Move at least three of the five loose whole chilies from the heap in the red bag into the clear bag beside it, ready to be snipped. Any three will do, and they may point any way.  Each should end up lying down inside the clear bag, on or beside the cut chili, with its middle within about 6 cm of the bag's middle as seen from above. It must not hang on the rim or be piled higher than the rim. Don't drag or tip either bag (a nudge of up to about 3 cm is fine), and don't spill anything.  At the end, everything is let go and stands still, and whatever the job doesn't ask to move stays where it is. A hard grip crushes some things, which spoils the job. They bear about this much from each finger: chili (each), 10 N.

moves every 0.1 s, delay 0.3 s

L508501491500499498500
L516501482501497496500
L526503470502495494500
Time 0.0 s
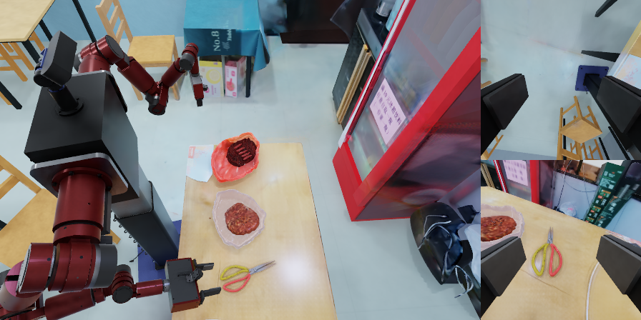C555 R480742301590537523533476409078e350709269 L443743517497600500527501404078e401721506

L534504462503493491500
L539504454503492489500
L543505449504491489500
L544506448505491489500
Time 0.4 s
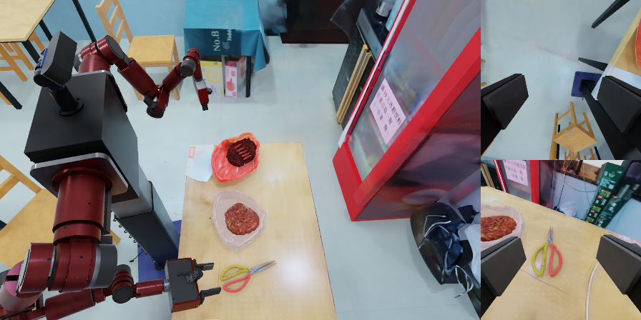C555 R480742301590537523533476409078e350709269 L454744506507600504536501407078e403721499

L543506448505492489500
L542508449505491489500
L543509449506491489500
L539511453506492491500
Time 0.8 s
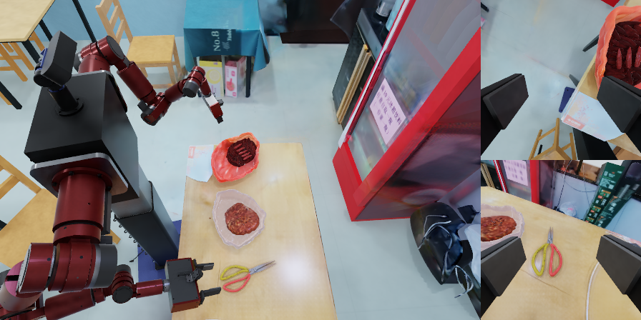C555 R480742301590537523533476409078e350709269 L473746486523596514549501413078e407721485

L535511457506493492500
L527509468505495494500
L519507476503497496500
L510503488
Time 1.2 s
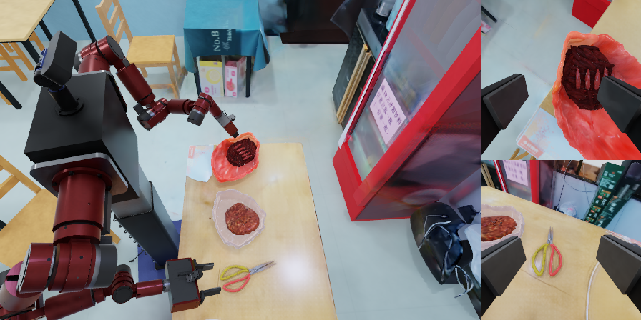C555 R480742301590537523533476409078e350709269 L491751467534590526561500421078e411717474

L502500496
hold
hold
L500509503500500500460
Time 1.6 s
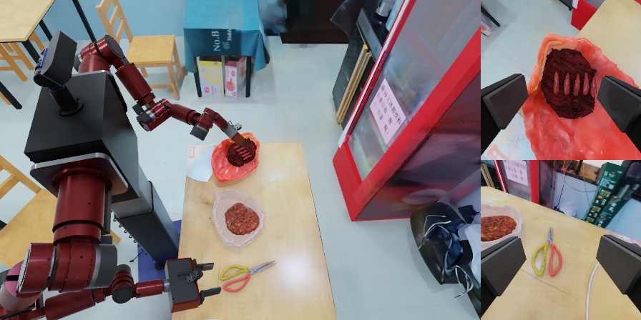C555 R480742301590537523533476409078e350709269 L496753461536588530563500422078e413713469

L500518507500500500460
L499528510500501500460
L499534511500501500473
L498529508500500501485
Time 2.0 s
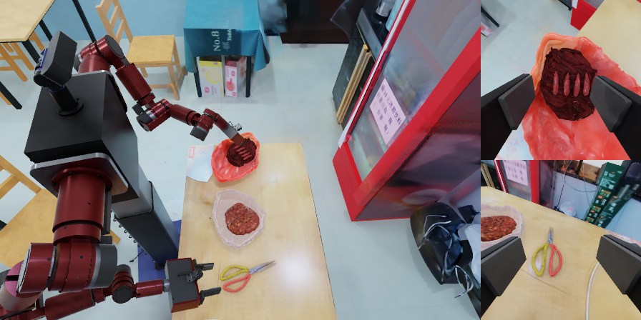C555 R480742301590537523533476409078e350709269 L496755462537588529563500422052e412714469

L498521504500500501494e498504510
L499510502e500502508
L500503503
hold
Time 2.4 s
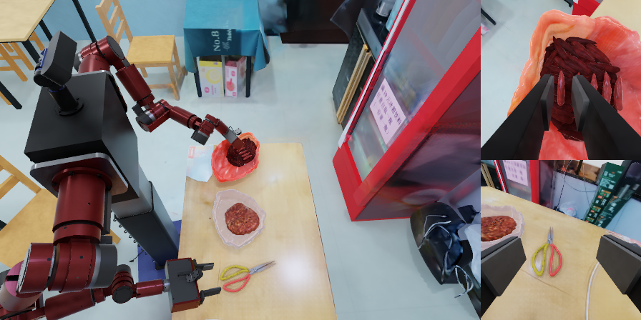C555 R480742301590537523533476409078e350709269 L495768464537589528562499422018e410717473

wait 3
L500501500501499500500
L500502500
L500502499500499499500
L499502500
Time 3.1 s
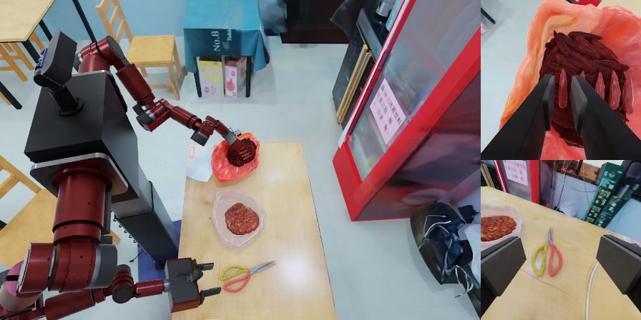C555 R480742301590537523533476409078e350709269 L495769465536588529562500422017e410718474

L499502500
L500503500
L500503500
L500503501
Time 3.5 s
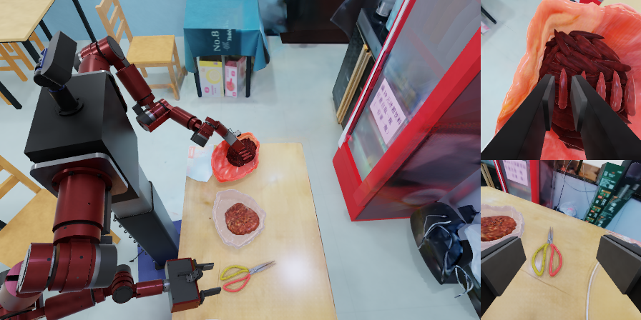C555 R480742301590537523533476409078e350709269 L495770465537588530563500422017e409718474

L500503501
L499503500
L499503500
L500503500e503498504
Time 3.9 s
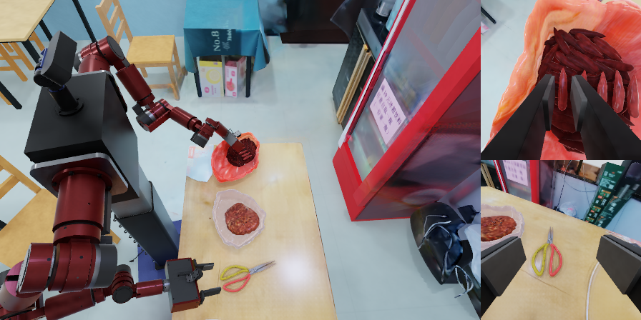C555 R480742301590537523533476409078e350709269 L495771465537588530563500422017e409718474

L500502500e503498504
L500502502
L500503501
L500503500
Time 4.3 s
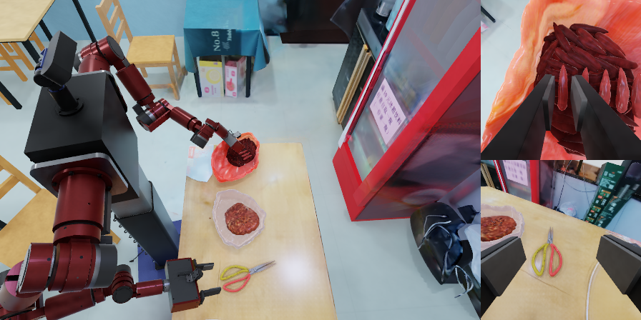C555 R480742301590537523533476409078e350709269 L495772465537588529563500422017e410718475

L500502500
L500502500
L500503500
L500500500
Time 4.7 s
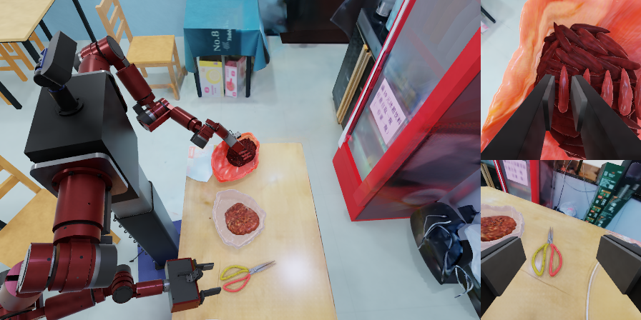C555 R480742301590537523533476409078e350709269 L495773465537588530563500422017e410718475

L500500500
hold
hold
hold
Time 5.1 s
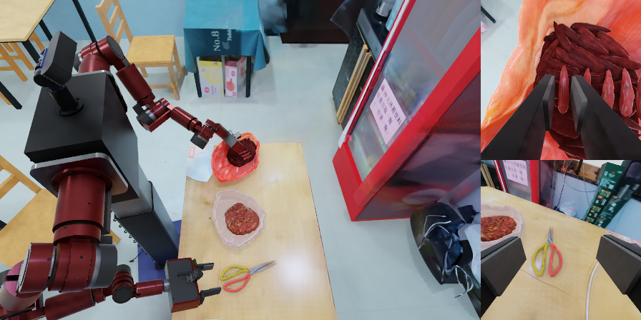C555 R480742301590537523533476409078e350709269 L495773465537588530563500422017e410718475

hold
L500500500500500500493
L500500500500500500493
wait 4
L500495500
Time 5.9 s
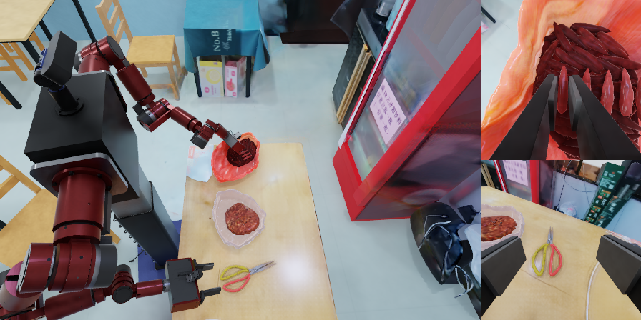C555 R480742301590537523533476409078e350709269 L495773465537588530563500422011e410718475

L500490500
L501482500
L501476500
L501485499
L501495499
hold
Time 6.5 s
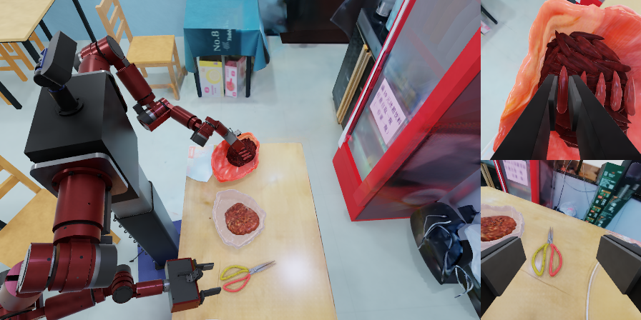C555 R480742301590537523533476409078e350709269 L495768465537588530563500422011e410717475

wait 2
L500492492
L499485484
L499483468500502499500
L498484455
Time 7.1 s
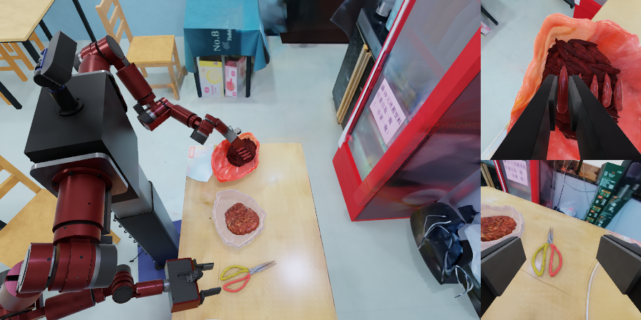C555 R480742301590537523533476409078e350709269 L495765465537588530563500422011e411716474

L498489448501514497500
L499493445503526495500
L496499450503529494500
L497500453502529494500
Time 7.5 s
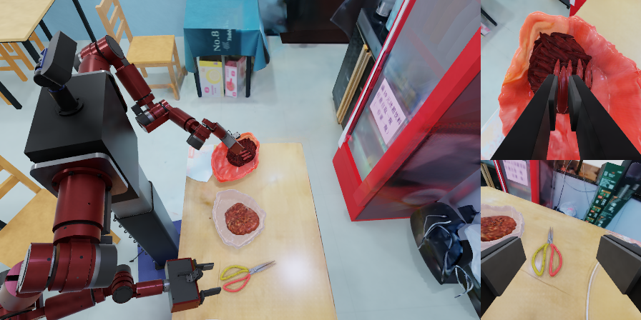C555 R480742301590537523533476409078e350709269 L495759450540587528559500419011e412714467

L496501455502529494500
L497500455501530493500e484514499
L497500455500530493500e482514497
L494501453499528494500
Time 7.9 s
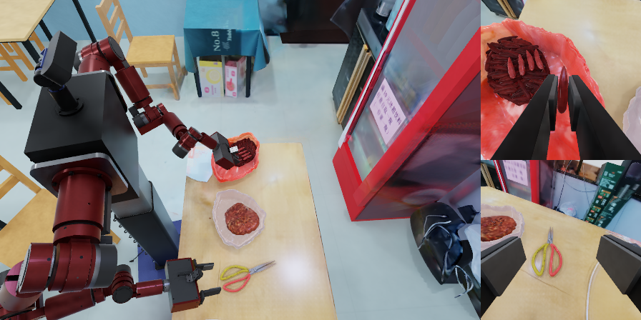C555 R480742301590537523533476409078e350709269 L494757428556582510519499402011e408717466

L495500454499529494500
L497500456498530494500
L498500457497529493500e496503498
L498501457497529494500e497500492
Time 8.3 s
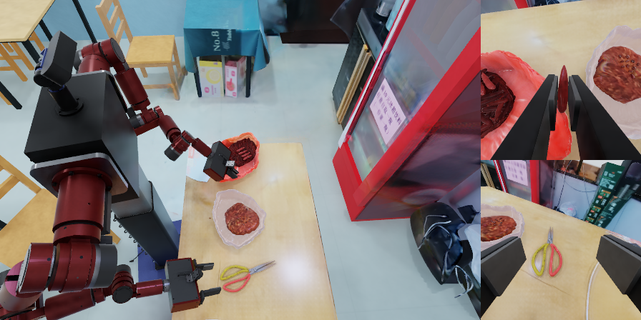C555 R480742301590537523533476409078e350709269 L493757407563576482473500404011e404721467

L496509454495528496500
L499514456495528496500
L502526471498520498500
L506531483499510499500e507486479
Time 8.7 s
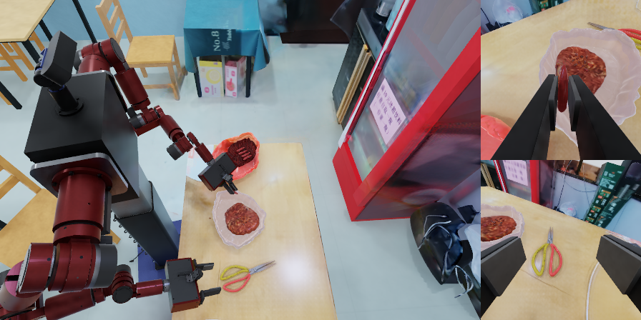C555 R480742301590537523533476409078e350709269 L492757387554568451433500426011e405721468

L504526491500504499500e497493477
L500518493
L500510498
L500502499
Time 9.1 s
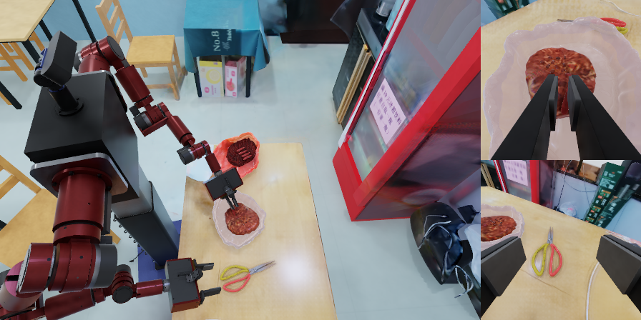C555 R480742301590537523533476409078e350709269 L493768376542564436416501445011e411714465

hold
hold
hold
hold
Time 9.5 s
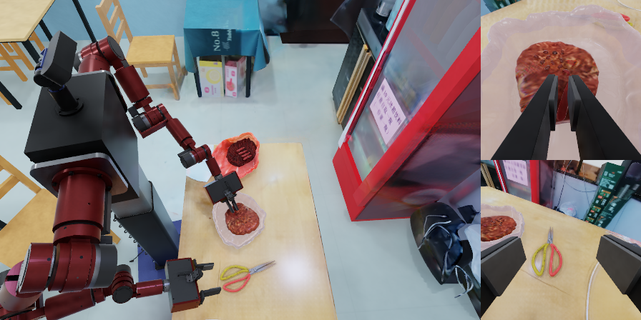C555 R480742301590537523533476409078e350709269 L493772375542564436416500445011e411713462

L500498500
L500495500
L497496500500507501510
L495499499500514501510
L500498501500509500500
L503497501e501497497
Le497502496
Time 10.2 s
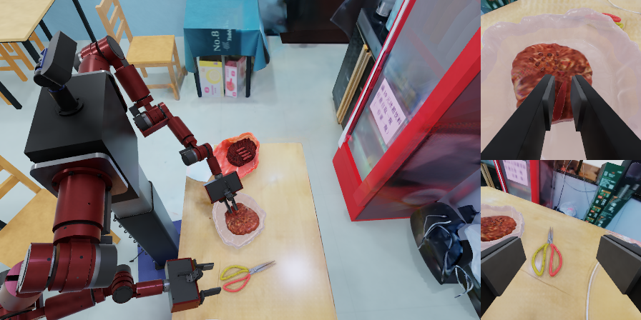C555 R480742301590537523533476409078e350709269 L491771374536565433412499452019e412712463

hold
hold
hold
hold
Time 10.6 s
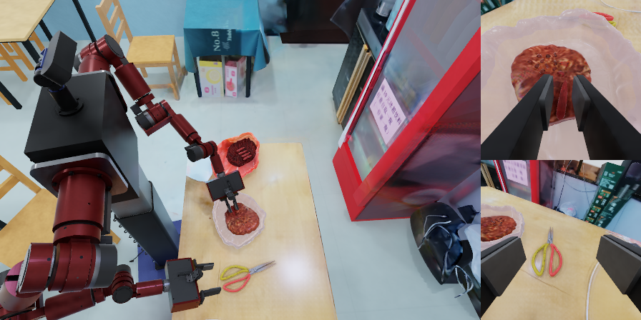C555 R480742301590537523533476409078e350709269 L492770375533564431410499456020e415709462

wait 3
L499501500
L499502500500502499500
L500503500500503499500
L501502500500502500500
hold
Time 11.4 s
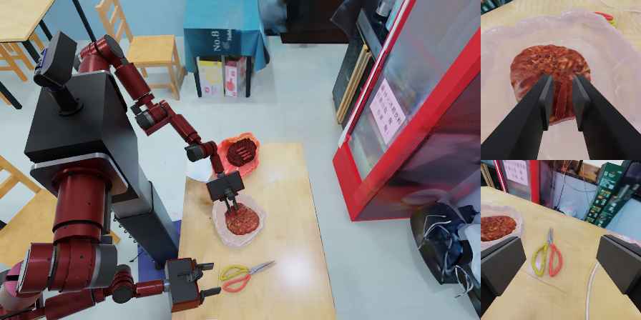C555 R480742301590537523533476409078e350709269 L492771374533564431410500457020e415709462

L500500500
L500502500
L500503501
L500502500
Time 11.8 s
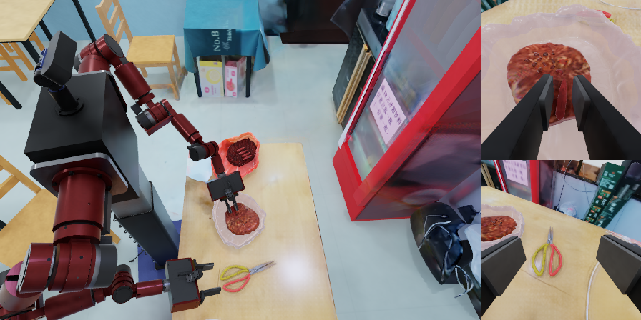C555 R480742301590537523533476409078e350709269 L492771374531564430409500459020e416707462

L500502500
L500502500
L500502500
L500502500
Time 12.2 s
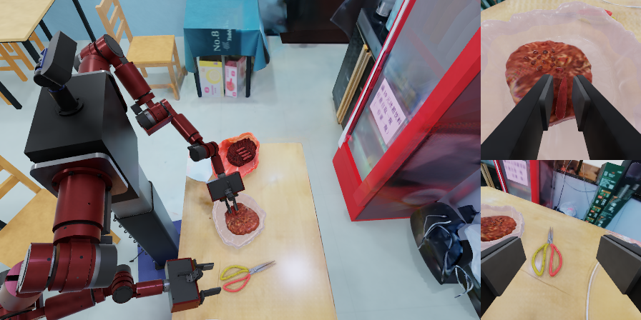C555 R480742301590537523533476409078e350709269 L492773375531564430409500459020e416706461

L500502500
L500502499
L500502499
L500500500
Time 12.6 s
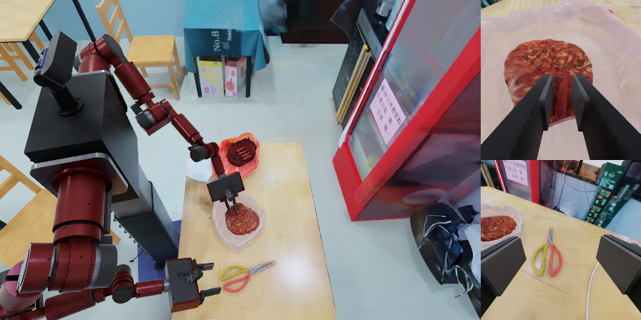C555 R480742301590537523533476409078e350709269 L492773375531564430409500459020e416706461

L500500500
hold
hold
hold
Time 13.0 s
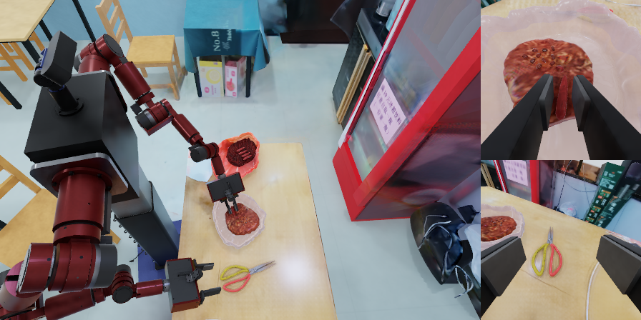C555 R480742301590537523533476409078e350709269 L492774374531564430409500459020e417705460

hold
L500500500500500500489
L500500500500500500489
L500500500500500500495
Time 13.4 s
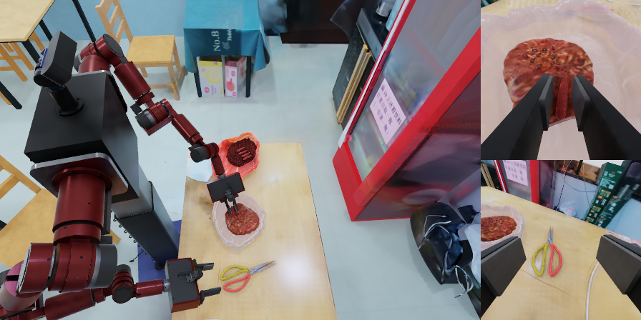C555 R480742301590537523533476409078e350709269 L492774374531564430409500459020e417705460

hold
hold
hold
hold
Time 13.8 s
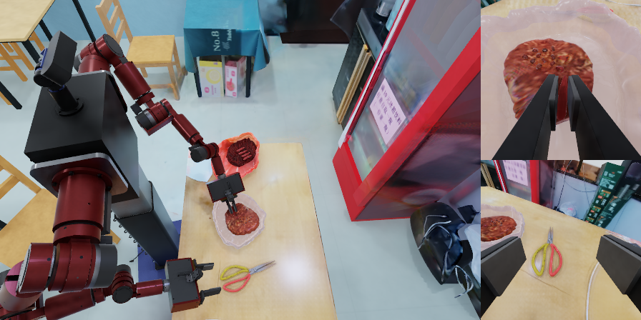C555 R480742301590537523533476409078e350709269 L492774374531564430409500459010e417706460

L500495500500498500500
L500490500500497500500
L502488499500494500500
L505486498500491500500
L502492498500495500500
L500498499
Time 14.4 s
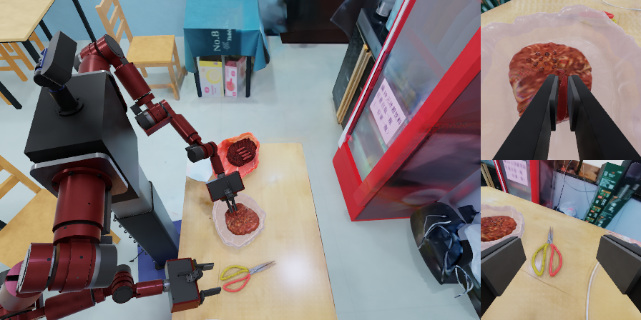C555 R480742301590537523533476409078e350709269 L492771374534564431410500455010e415708462

hold
Le497502497
L501507499498499498500
L502514497495498496500
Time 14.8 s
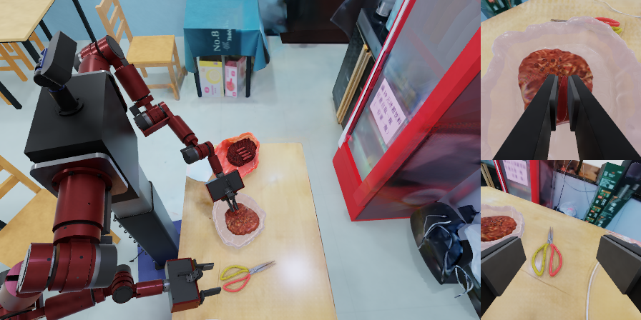C555 R480742301590537523533476409078e350709269 L493768374538565434413500450010e413711462

L501514500497499498500
L500509501
L501503500
hold
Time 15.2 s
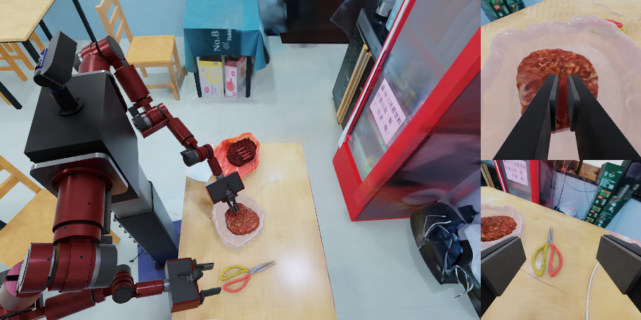C555 R480742301590537523533476409078e350709269 L494772374541560432414500449010e411712461

hold
hold
L500500500500500500508
L500500500500500500508
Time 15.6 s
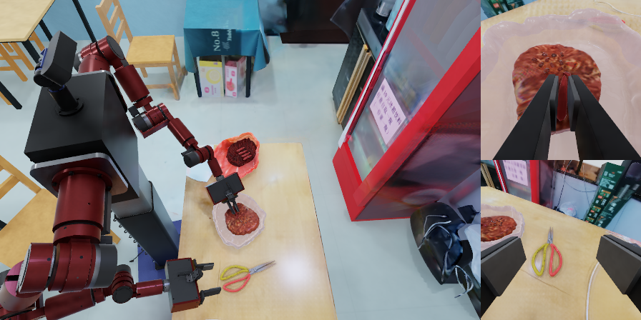C555 R480742301590537523533476409078e350709269 L494773374541560432414500448010e412711461

hold
hold
hold
hold
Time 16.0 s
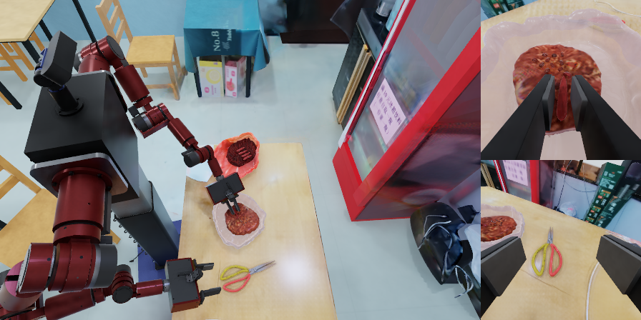C555 R480742301590537523533476409078e350709269 L494773374541560432414500448017e412712461

L498489503
L496479505
L496472518503500501500
L496466528506500503500
L501474545508499505500
L504485559511499506500e507500525
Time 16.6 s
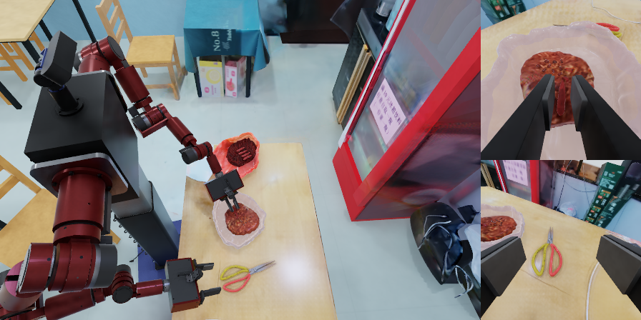C555 R480742301590537523533476409078e350709269 L492765377540562433414500449017e410715465

L507495565512496506500e505500522
L508498563510493506500
L507500553508482506500
L507500543507472505500
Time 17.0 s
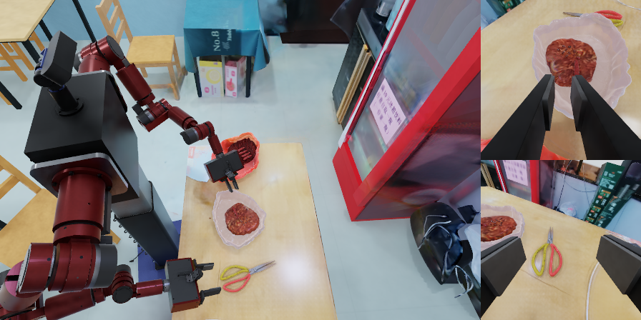C555 R480742301590537523533476409078e350709269 L492758396536574442415500447017e411717473

L503502534505471505500
L502501531504471506500
L502501531503471506500
L503500530502471505500e496500484
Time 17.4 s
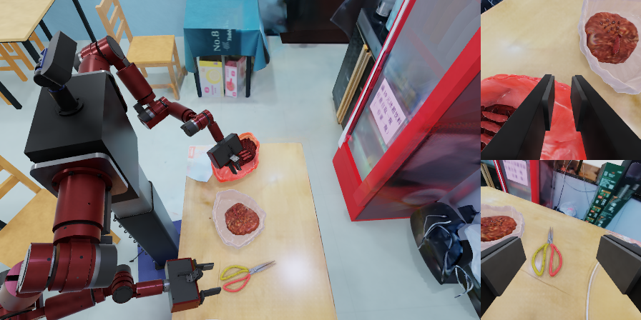C555 R480742301590537523533476409078e350709269 L495758418543583464435501424017e410718477

L502501532501470504500
L502500531500470502500
L503501532499470501500
L503502532499470500500
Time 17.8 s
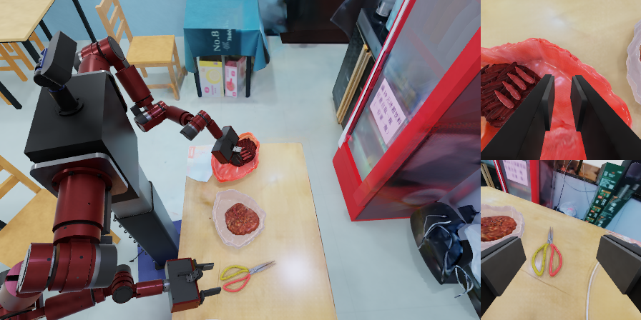C555 R480742301590537523533476409078e350709269 L496758434547588492481501402017e408719471

L502505532500470500500
L502508531500470500500e509492501
L502514529500472500500e511491505
L503520530501475500500
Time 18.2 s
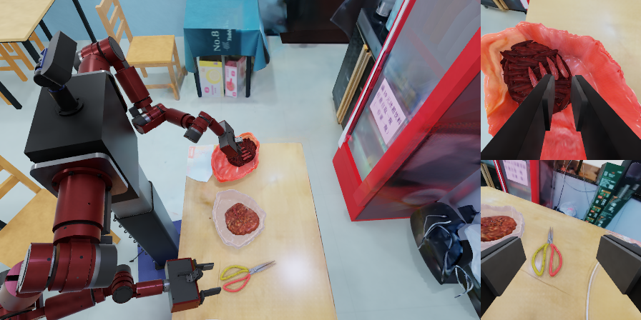C555 R480742301590537523533476409078e350709269 L497759447546588510522500402017e407718468

L502521518500484500500
L501518507500494500500
L500510503
L500503502e503499505
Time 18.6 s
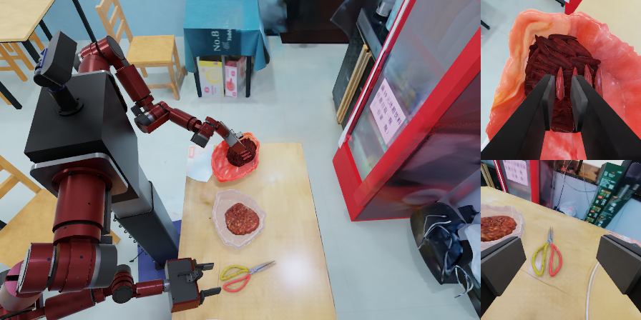C555 R480742301590537523533476409078e350709269 L498766459539588527557499418017e410716468

Le503499505
hold
hold
hold
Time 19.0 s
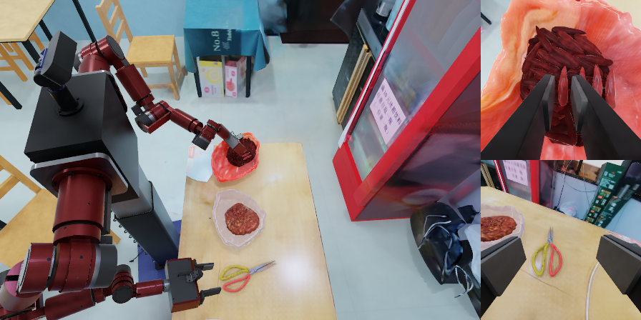C555 R480742301590537523533476409078e350709269 L498770460538588528560499420017e411715468

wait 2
L500501500
L500502500
L500502500501500501500
L500502501
L501501500
L500502500e504499508
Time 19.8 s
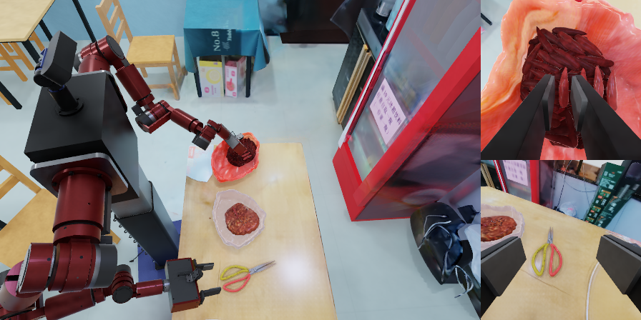C555 R480742301590537523533476409078e350709269 L498770460537588528560500420017e411715469

L500502500e504499509
L501502502
L500502501
L500502500
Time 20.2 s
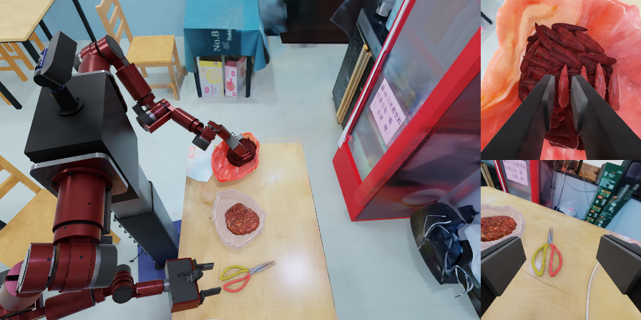C555 R480742301590537523533476409078e350709269 L498771460537588529560501420017e412715470

L500503500
L500503500
L500503500
L500503500
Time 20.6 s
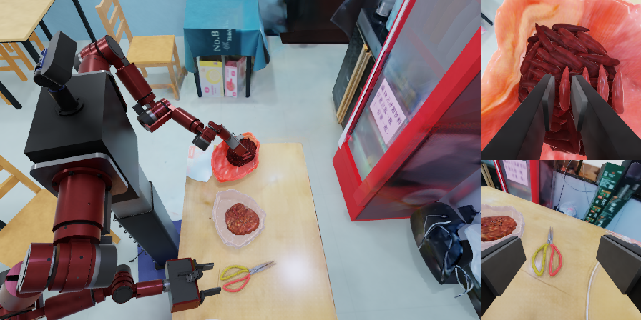C555 R480742301590537523533476409078e350709269 L498772460537588529560501420017e412714471

Le503499506
Le503499506
L500500500
L500500500
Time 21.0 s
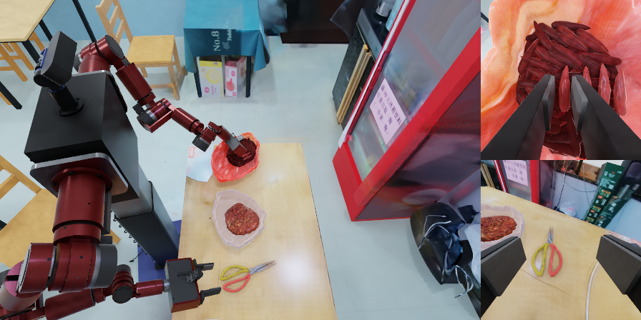C555 R480742301590537523533476409078e350709269 L498773460537588529560501420017e412714471

hold
hold
L500500500500500500492
L500500500500500500492
hold
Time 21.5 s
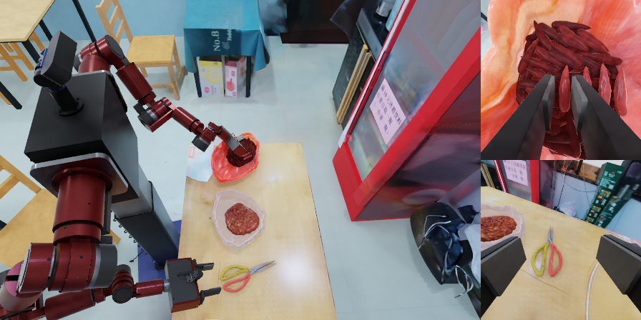C555 R480742301590537523533476409078e350709269 L498773460537588529560501420017e413714472

hold
hold
hold
L500495500
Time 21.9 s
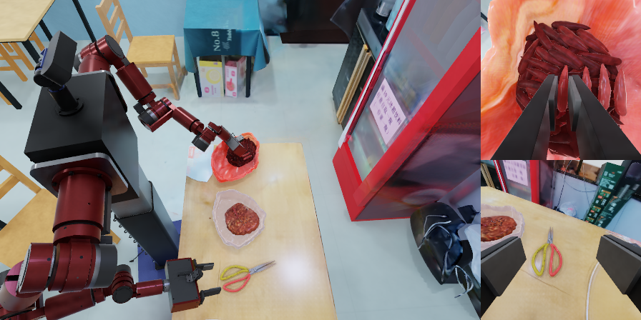C555 R480742301590537523533476409078e350709269 L498773460537588529560501420011e413714472

L500490500
L500482500
L501476500
L501485499
L501496499
hold
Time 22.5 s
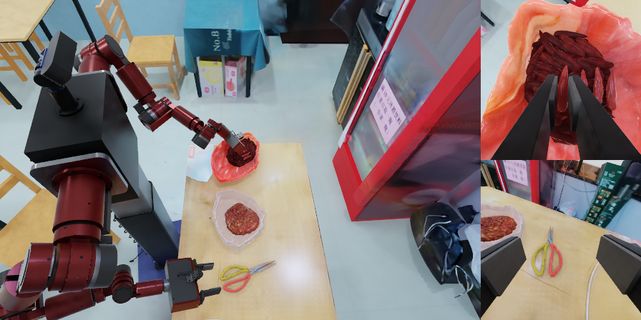C555 R480742301590537523533476409078e350709269 L498767461537588529560501420011e413714473

hold
L500492491500504499500
L500484483501508498500
L500484469502518496500
L500487458503527495500
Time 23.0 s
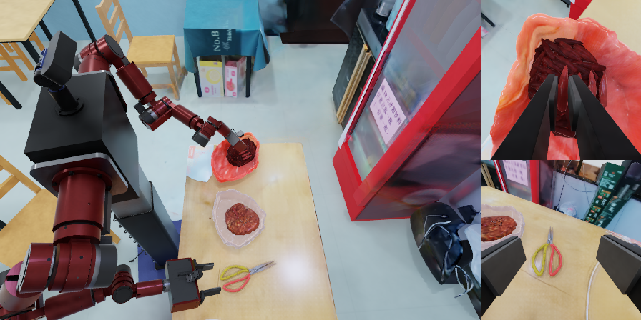C555 R480742301590537523533476409078e350709269 L498764460538588528559501420011e414713472

L498493454502530494500
L498496453501530493500
L497499454501530493500e483515498
L497500454501530493500e482514495
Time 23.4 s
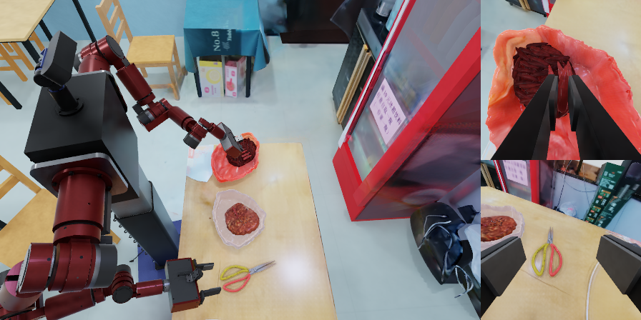C555 R480742301590537523533476409078e350709269 L499758445550585517532500405011e411716472

L496501451498530494500
L497500453498530494500
L498499455498530493500e495504501
L498499454497530493500e496502496
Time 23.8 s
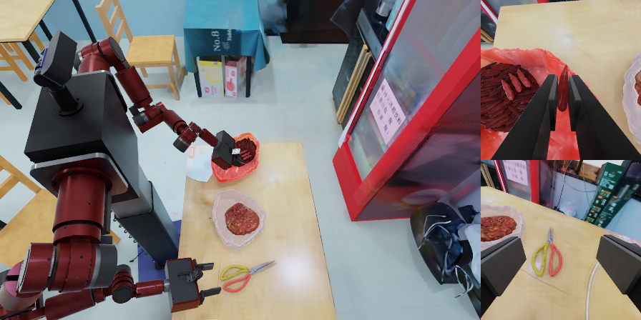C555 R480742301590537523533476409078e350709269 L498757421562578487480500402010e406721473

L496500452495529495500
L498499454495529495500
L500505453496526496500e516483487
L501512450497523496500e517477473
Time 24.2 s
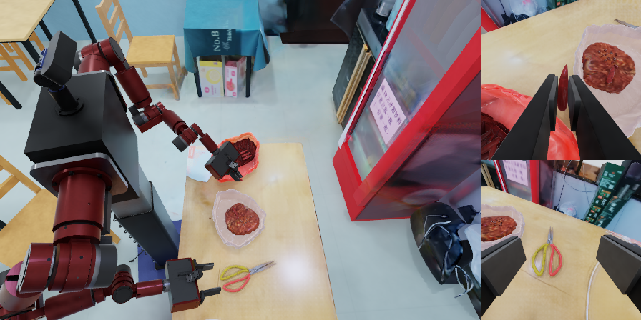C555 R480742301590537523533476409078e350709269 L497757403557571459442500419010e406721474

L501522458497512499500
L504531476
L502527486
L501518493
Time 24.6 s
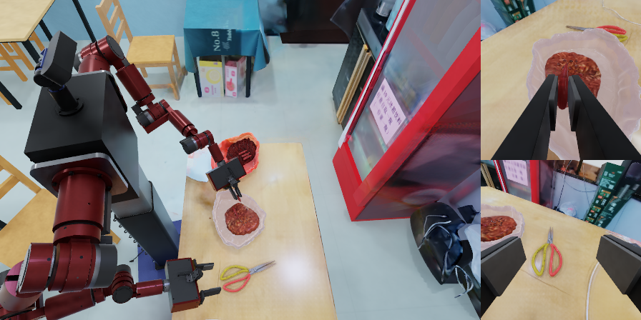C555 R480742301590537523533476409078e350709269 L497761383543565437417500444010e412714469

L501508498
hold
hold
hold
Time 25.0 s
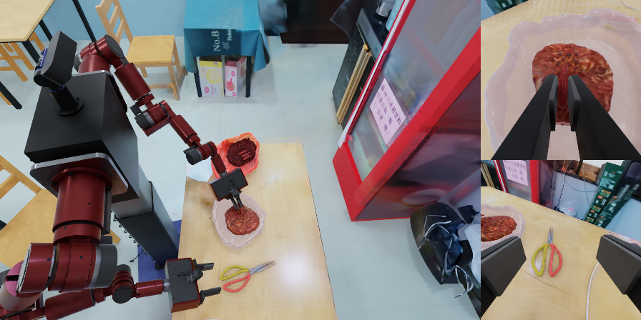C555 R480742301590537523533476409078e350709269 L498771378542565436416500445010e415709462

L500500499499500500508
L500500500499500500508
hold
hold
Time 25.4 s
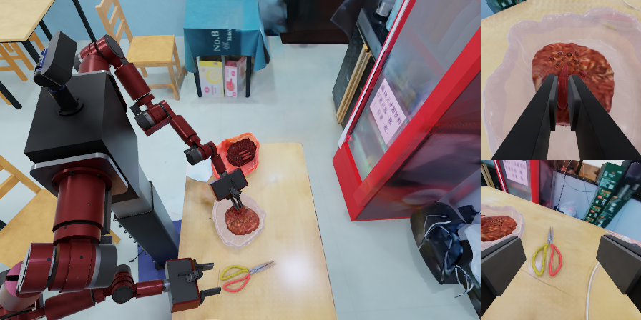C555 R480742301590537523533476409078e350709269 L498771378542565436416500445013e415708462

hold
hold
L498489503
L496479506
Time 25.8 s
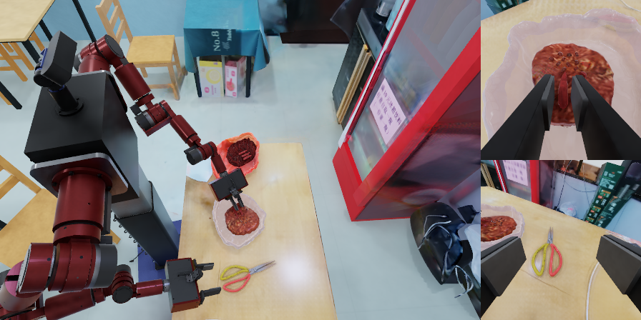C555 R480742301590537523533476409078e350709269 L498771378542564436416500445018e415709462

L496473522504500501500
L497470536507500504500
L503479550508493506500
L507490558510486506500e493510511
L506498553509478507500e486513496
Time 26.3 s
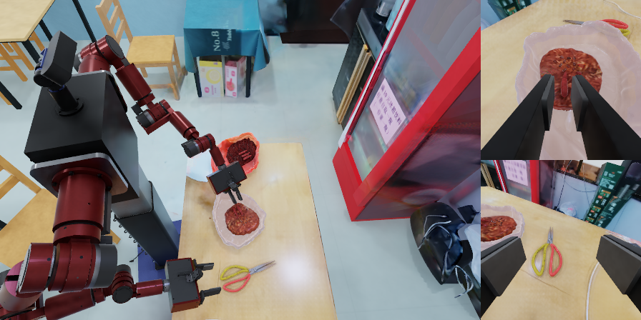C555 R480742301590537523533476409078e350709269 L496762384540568439416499445018e413713468

L504500542505471507500
L503501539505470507500
L503501539504471508500
L504500539503471508500
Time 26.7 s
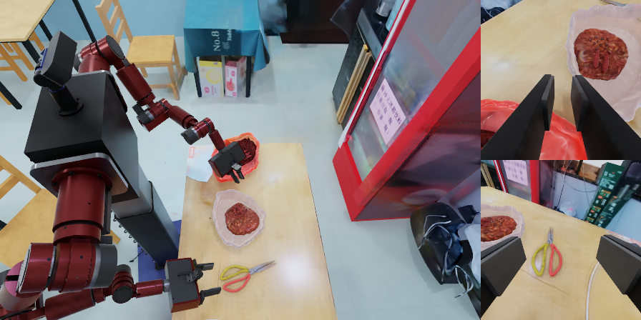C555 R480742301590537523533476409078e350709269 L498758407546580460434500425018e411716472

L504500540502470507500
L505500540501470504500
L505500541500470502500e504497503
L504504541500469501500e505497506
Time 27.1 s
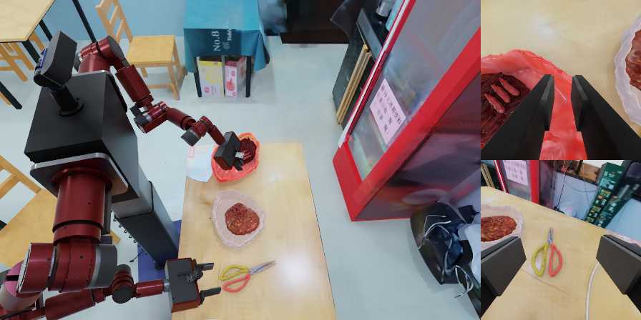C555 R480742301590537523533476409078e350709269 L500759425548587487475500403018e410716468

L505506543501469500500
L504515538500472500500
L503522533500475500500
L501522520500485500500
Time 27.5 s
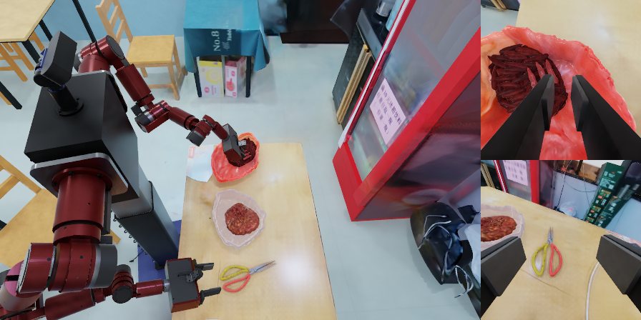C555 R480742301590537523533476409078e350709269 L501760443546588510522500402018e412714468

L501519508500495500500e504499509
L500511503e503500509
L501502504
hold
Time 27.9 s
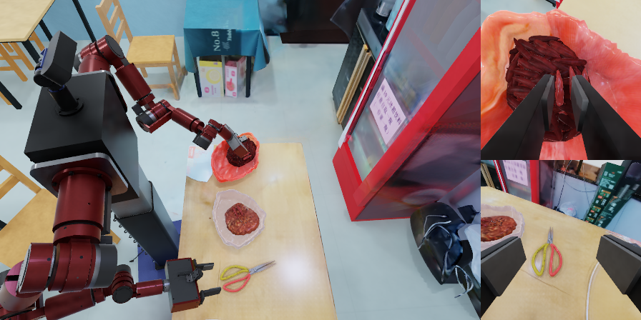C555 R480742301590537523533476409078e350709269 L502770454541589522550499413018e413713468

hold
L499501500500499500500
L498502500
L498502500500498500500
L499502501500497500500
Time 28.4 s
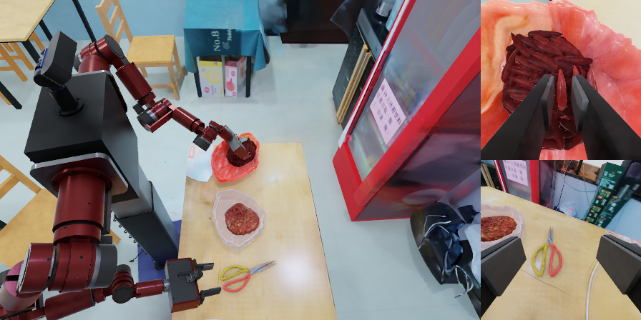C555 R480742301590537523533476409078e350709269 L502770455541588523550499414018e413713469

L499502501500497501500
Le505497505
L500501500e504498507
L500501502
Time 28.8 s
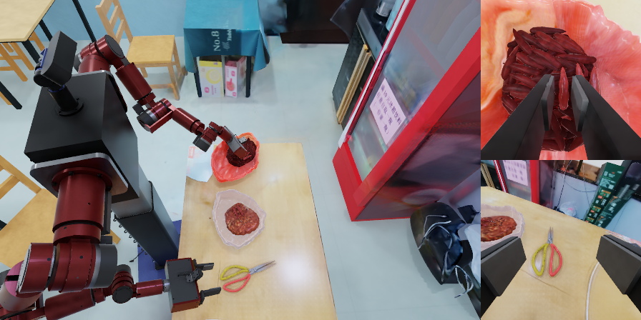C555 R480742301590537523533476409078e350709269 L502771455540588525553500415018e414713469

L500502501
L500503500
L500503500
L500503500
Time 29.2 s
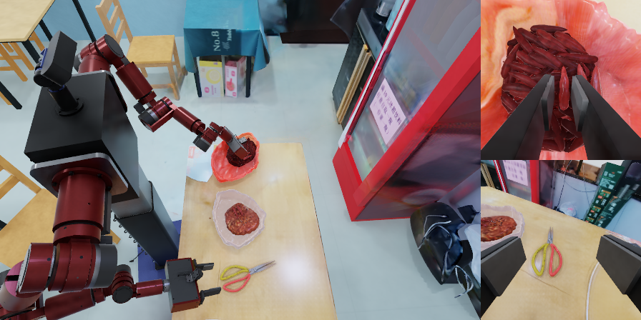C555 R480742301590537523533476409078e350709269 L502771455539589525554500416018e415712470

L500502500
L500502500e503499506
Le503499506
L500500502
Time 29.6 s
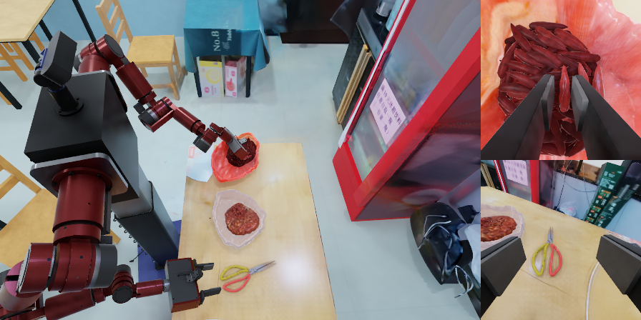C555 R480742301590537523533476409078e350709269 L502773456539589525554500416018e415712470

hold
hold
hold
hold
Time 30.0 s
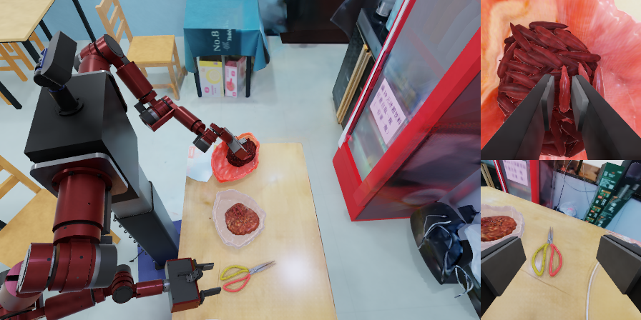C555 R480742301590537523533476409078e350709269 L502773455539589525554500416018e415711472

L500500500500500500492
L500500500500500500492
hold
hold
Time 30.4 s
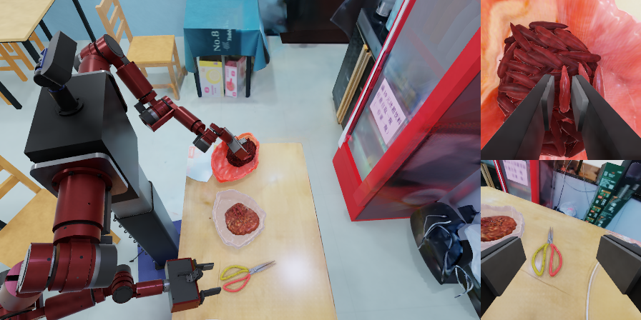C555 R480742301590537523533476409078e350709269 L502773455539589525554500416016e415711472

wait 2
L500495500
L500490500
L500482500
L501476500
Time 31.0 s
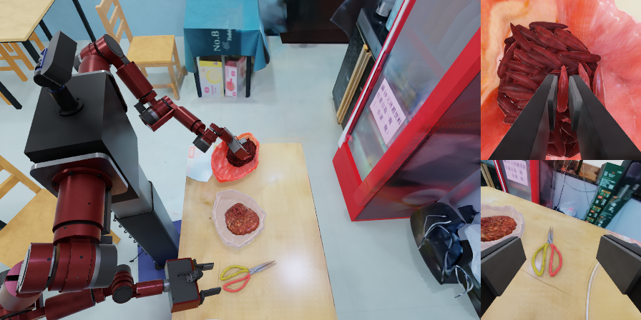C555 R480742301590537523533476409078e350709269 L501773455539589525554500416012e415711472

L501485499
L501496499
hold
hold
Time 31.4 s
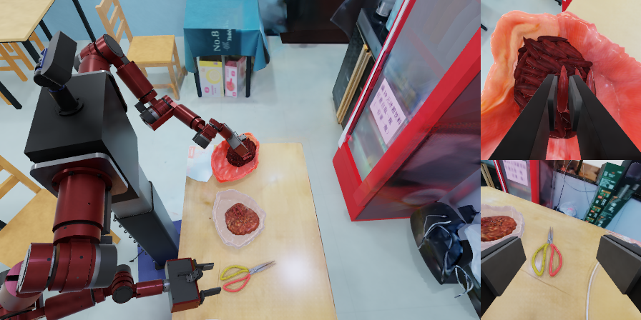C555 R480742301590537523533476409078e350709269 L501766456539589525554500416012e416711472

L500508500
L500516500
L500517500
L500514501
L500509500
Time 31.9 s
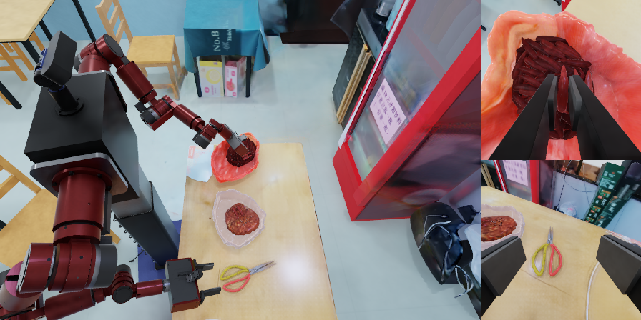C555 R480742301590537523533476409078e350709269 L502767455539589525554500416012e416711472

L499505500
L500502500500500500505
L500501500500500500505
hold
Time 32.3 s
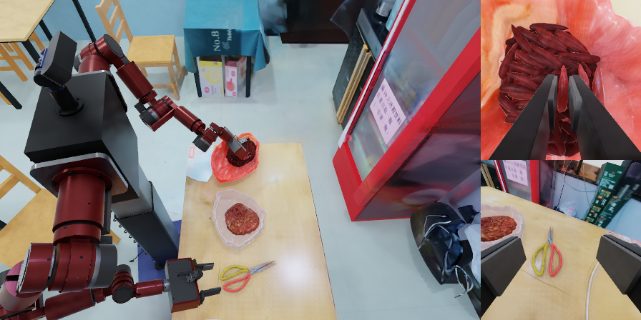C555 R480742301590537523533476409078e350709269 L502772456539589525554500416011e416711472

hold
hold
hold
L500500500500500500494
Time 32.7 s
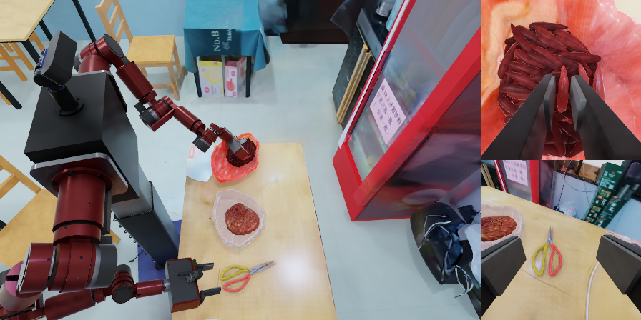C555 R480742301590537523533476409078e350709269 L502773456539589525554500416016e415711472

L500500500500500500494
hold
hold
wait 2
L500495500
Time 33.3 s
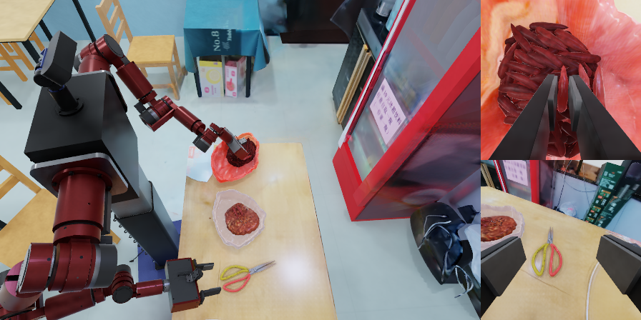C555 R480742301590537523533476409078e350709269 L502773456539589525554500416011e415711472

L500490500
L500482500
L500476500
L501485499
L501496499
hold
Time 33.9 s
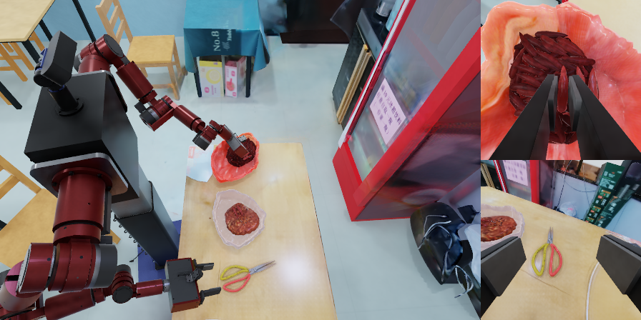C555 R480742301590537523533476409078e350709269 L501767456539589525554500416011e416711472

hold
L499492492501503499500
L498485484501507498500
L495485469501517496500
L493487459502525494500
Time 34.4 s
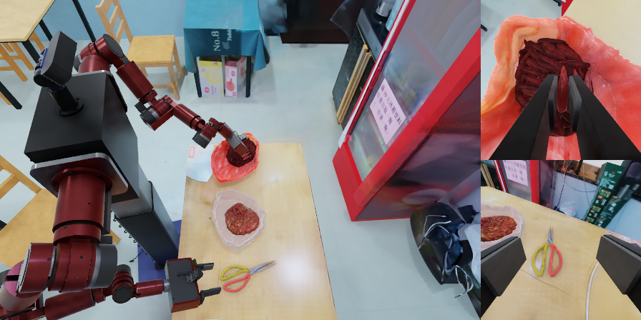C555 R480742301590537523533476409078e350709269 L501764455539588525553500415011e416711472

L491493454502528493500
L490497452502529493500
L489500451501530493500e479518494
L489500451500530493500e477518492
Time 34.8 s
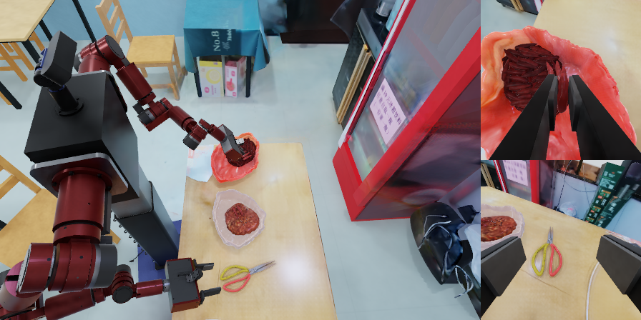C555 R480742301590537523533476409078e350709269 L500758441551585514527499404011e412715472

L487502450498528494500
L489500451498529493500
L490500453498529493500e491506499
L490500453498529494500e492504494
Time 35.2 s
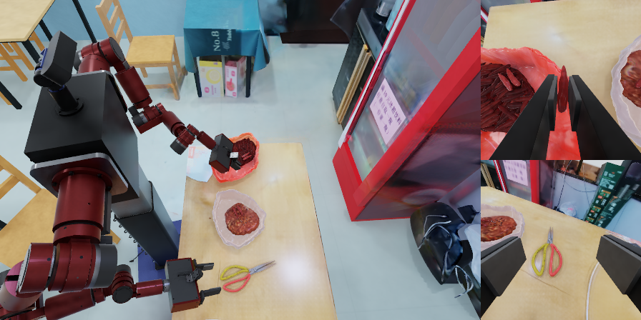C555 R480742301590537523533476409078e350709269 L496757419562578488482500402011e405721471

L488500450496529495500
L490499452495529495500
L492507452496525496500e508491487
L494514450496520496500e505488473
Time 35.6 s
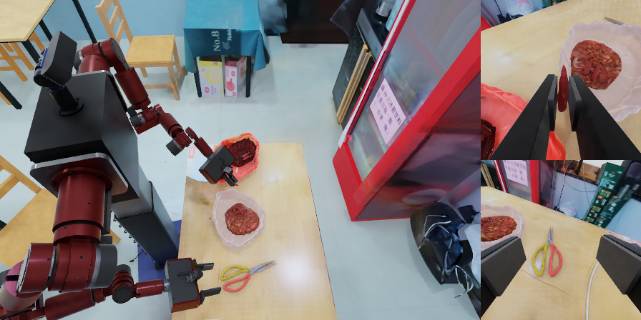C555 R480742301590537523533476409078e350709269 L491757397557571458440500420011e403723471

L495524460497510499500
L501532478
L501526488
L500518494e496497485
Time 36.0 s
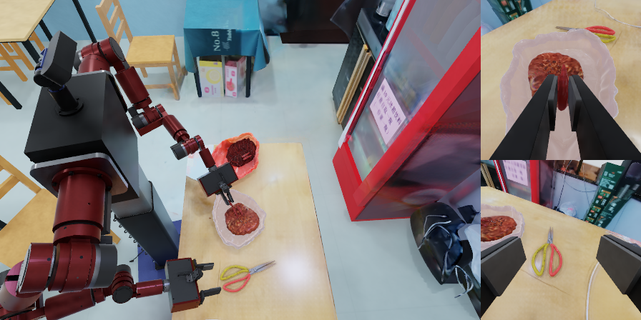C555 R480742301590537523533476409078e350709269 L488761377543564437417501444011e407719467

L501509498e495499490
L499502498
hold
hold
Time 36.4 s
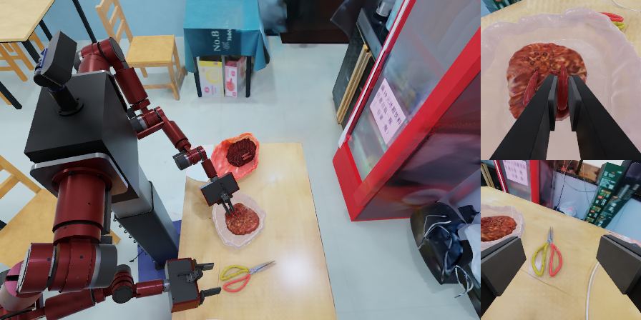C555 R480742301590537523533476409078e350709269 L489771372543565437416501445011e407716460

L500500500500500500506
L500500500500500500506
hold
hold
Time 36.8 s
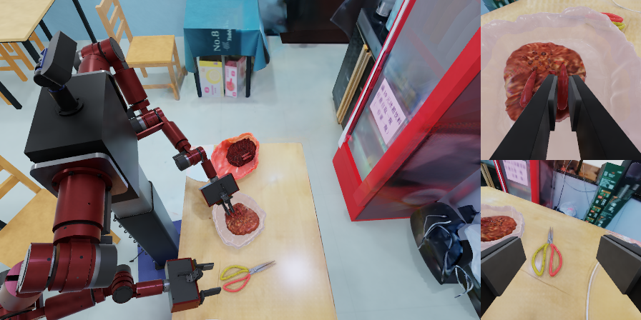C555 R480742301590537523533476409078e350709269 L489771372542565437417501445013e406716459

hold
hold
L499491501
L499482502
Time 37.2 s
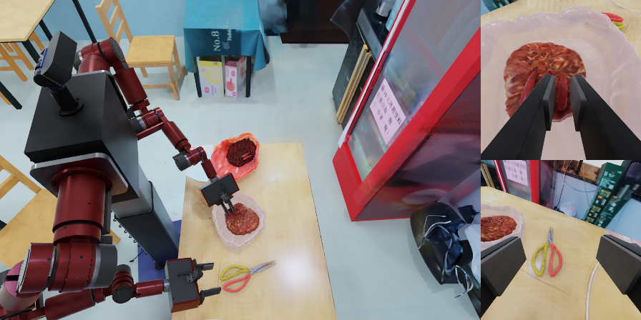C555 R480742301590537523533476409078e350709269 L489771372542565437417501445017e406717460

L496471506
L494464510
L491464515499500500540
L489466518499500500540e488512507
L490475516500500500540e487510501
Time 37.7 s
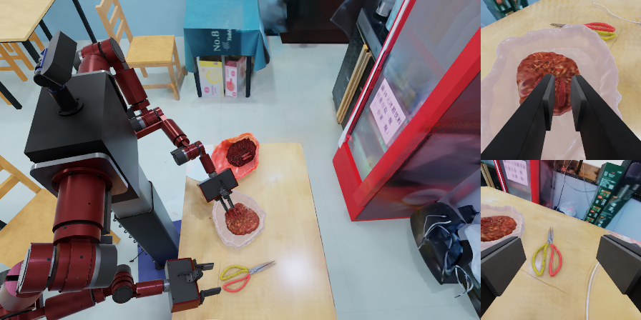C555 R480742301590537523533476409078e350709269 L487762374542565437417501445017e405719462

L492481511499500500525
L496490506500500500510
L499498502
hold
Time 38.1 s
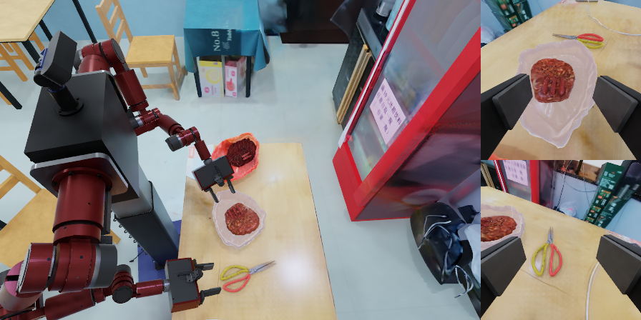C555 R480742301590537523533476409078e350709269 L483749380542565436416500445072e402722464

hold
hold
hold
hold
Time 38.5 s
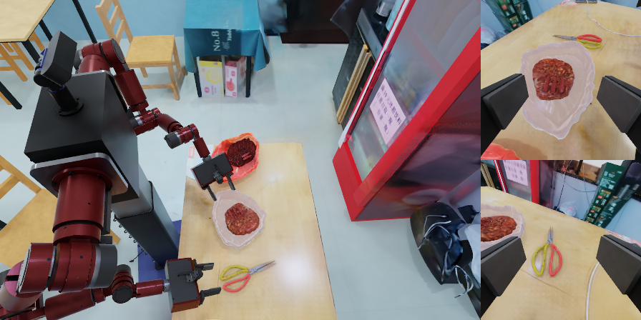C555 R480742301590537523533476409078e350709269 L483748381542565437416500445078e401723465

hold
hold
hold
hold
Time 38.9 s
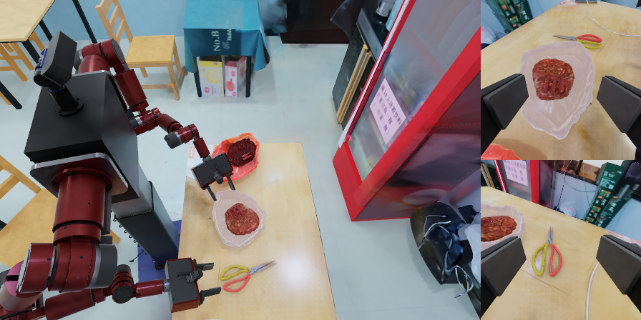C555 R480742301590537523533476409078e350709269 L483748381542565437416500445078e401723465

hold
hold
hold
hold
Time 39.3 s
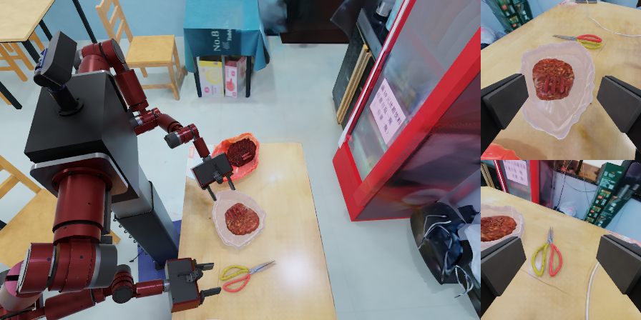C555 R480742301590537523533476409078e350709269 L483748381542565437417500445078e401723465

done
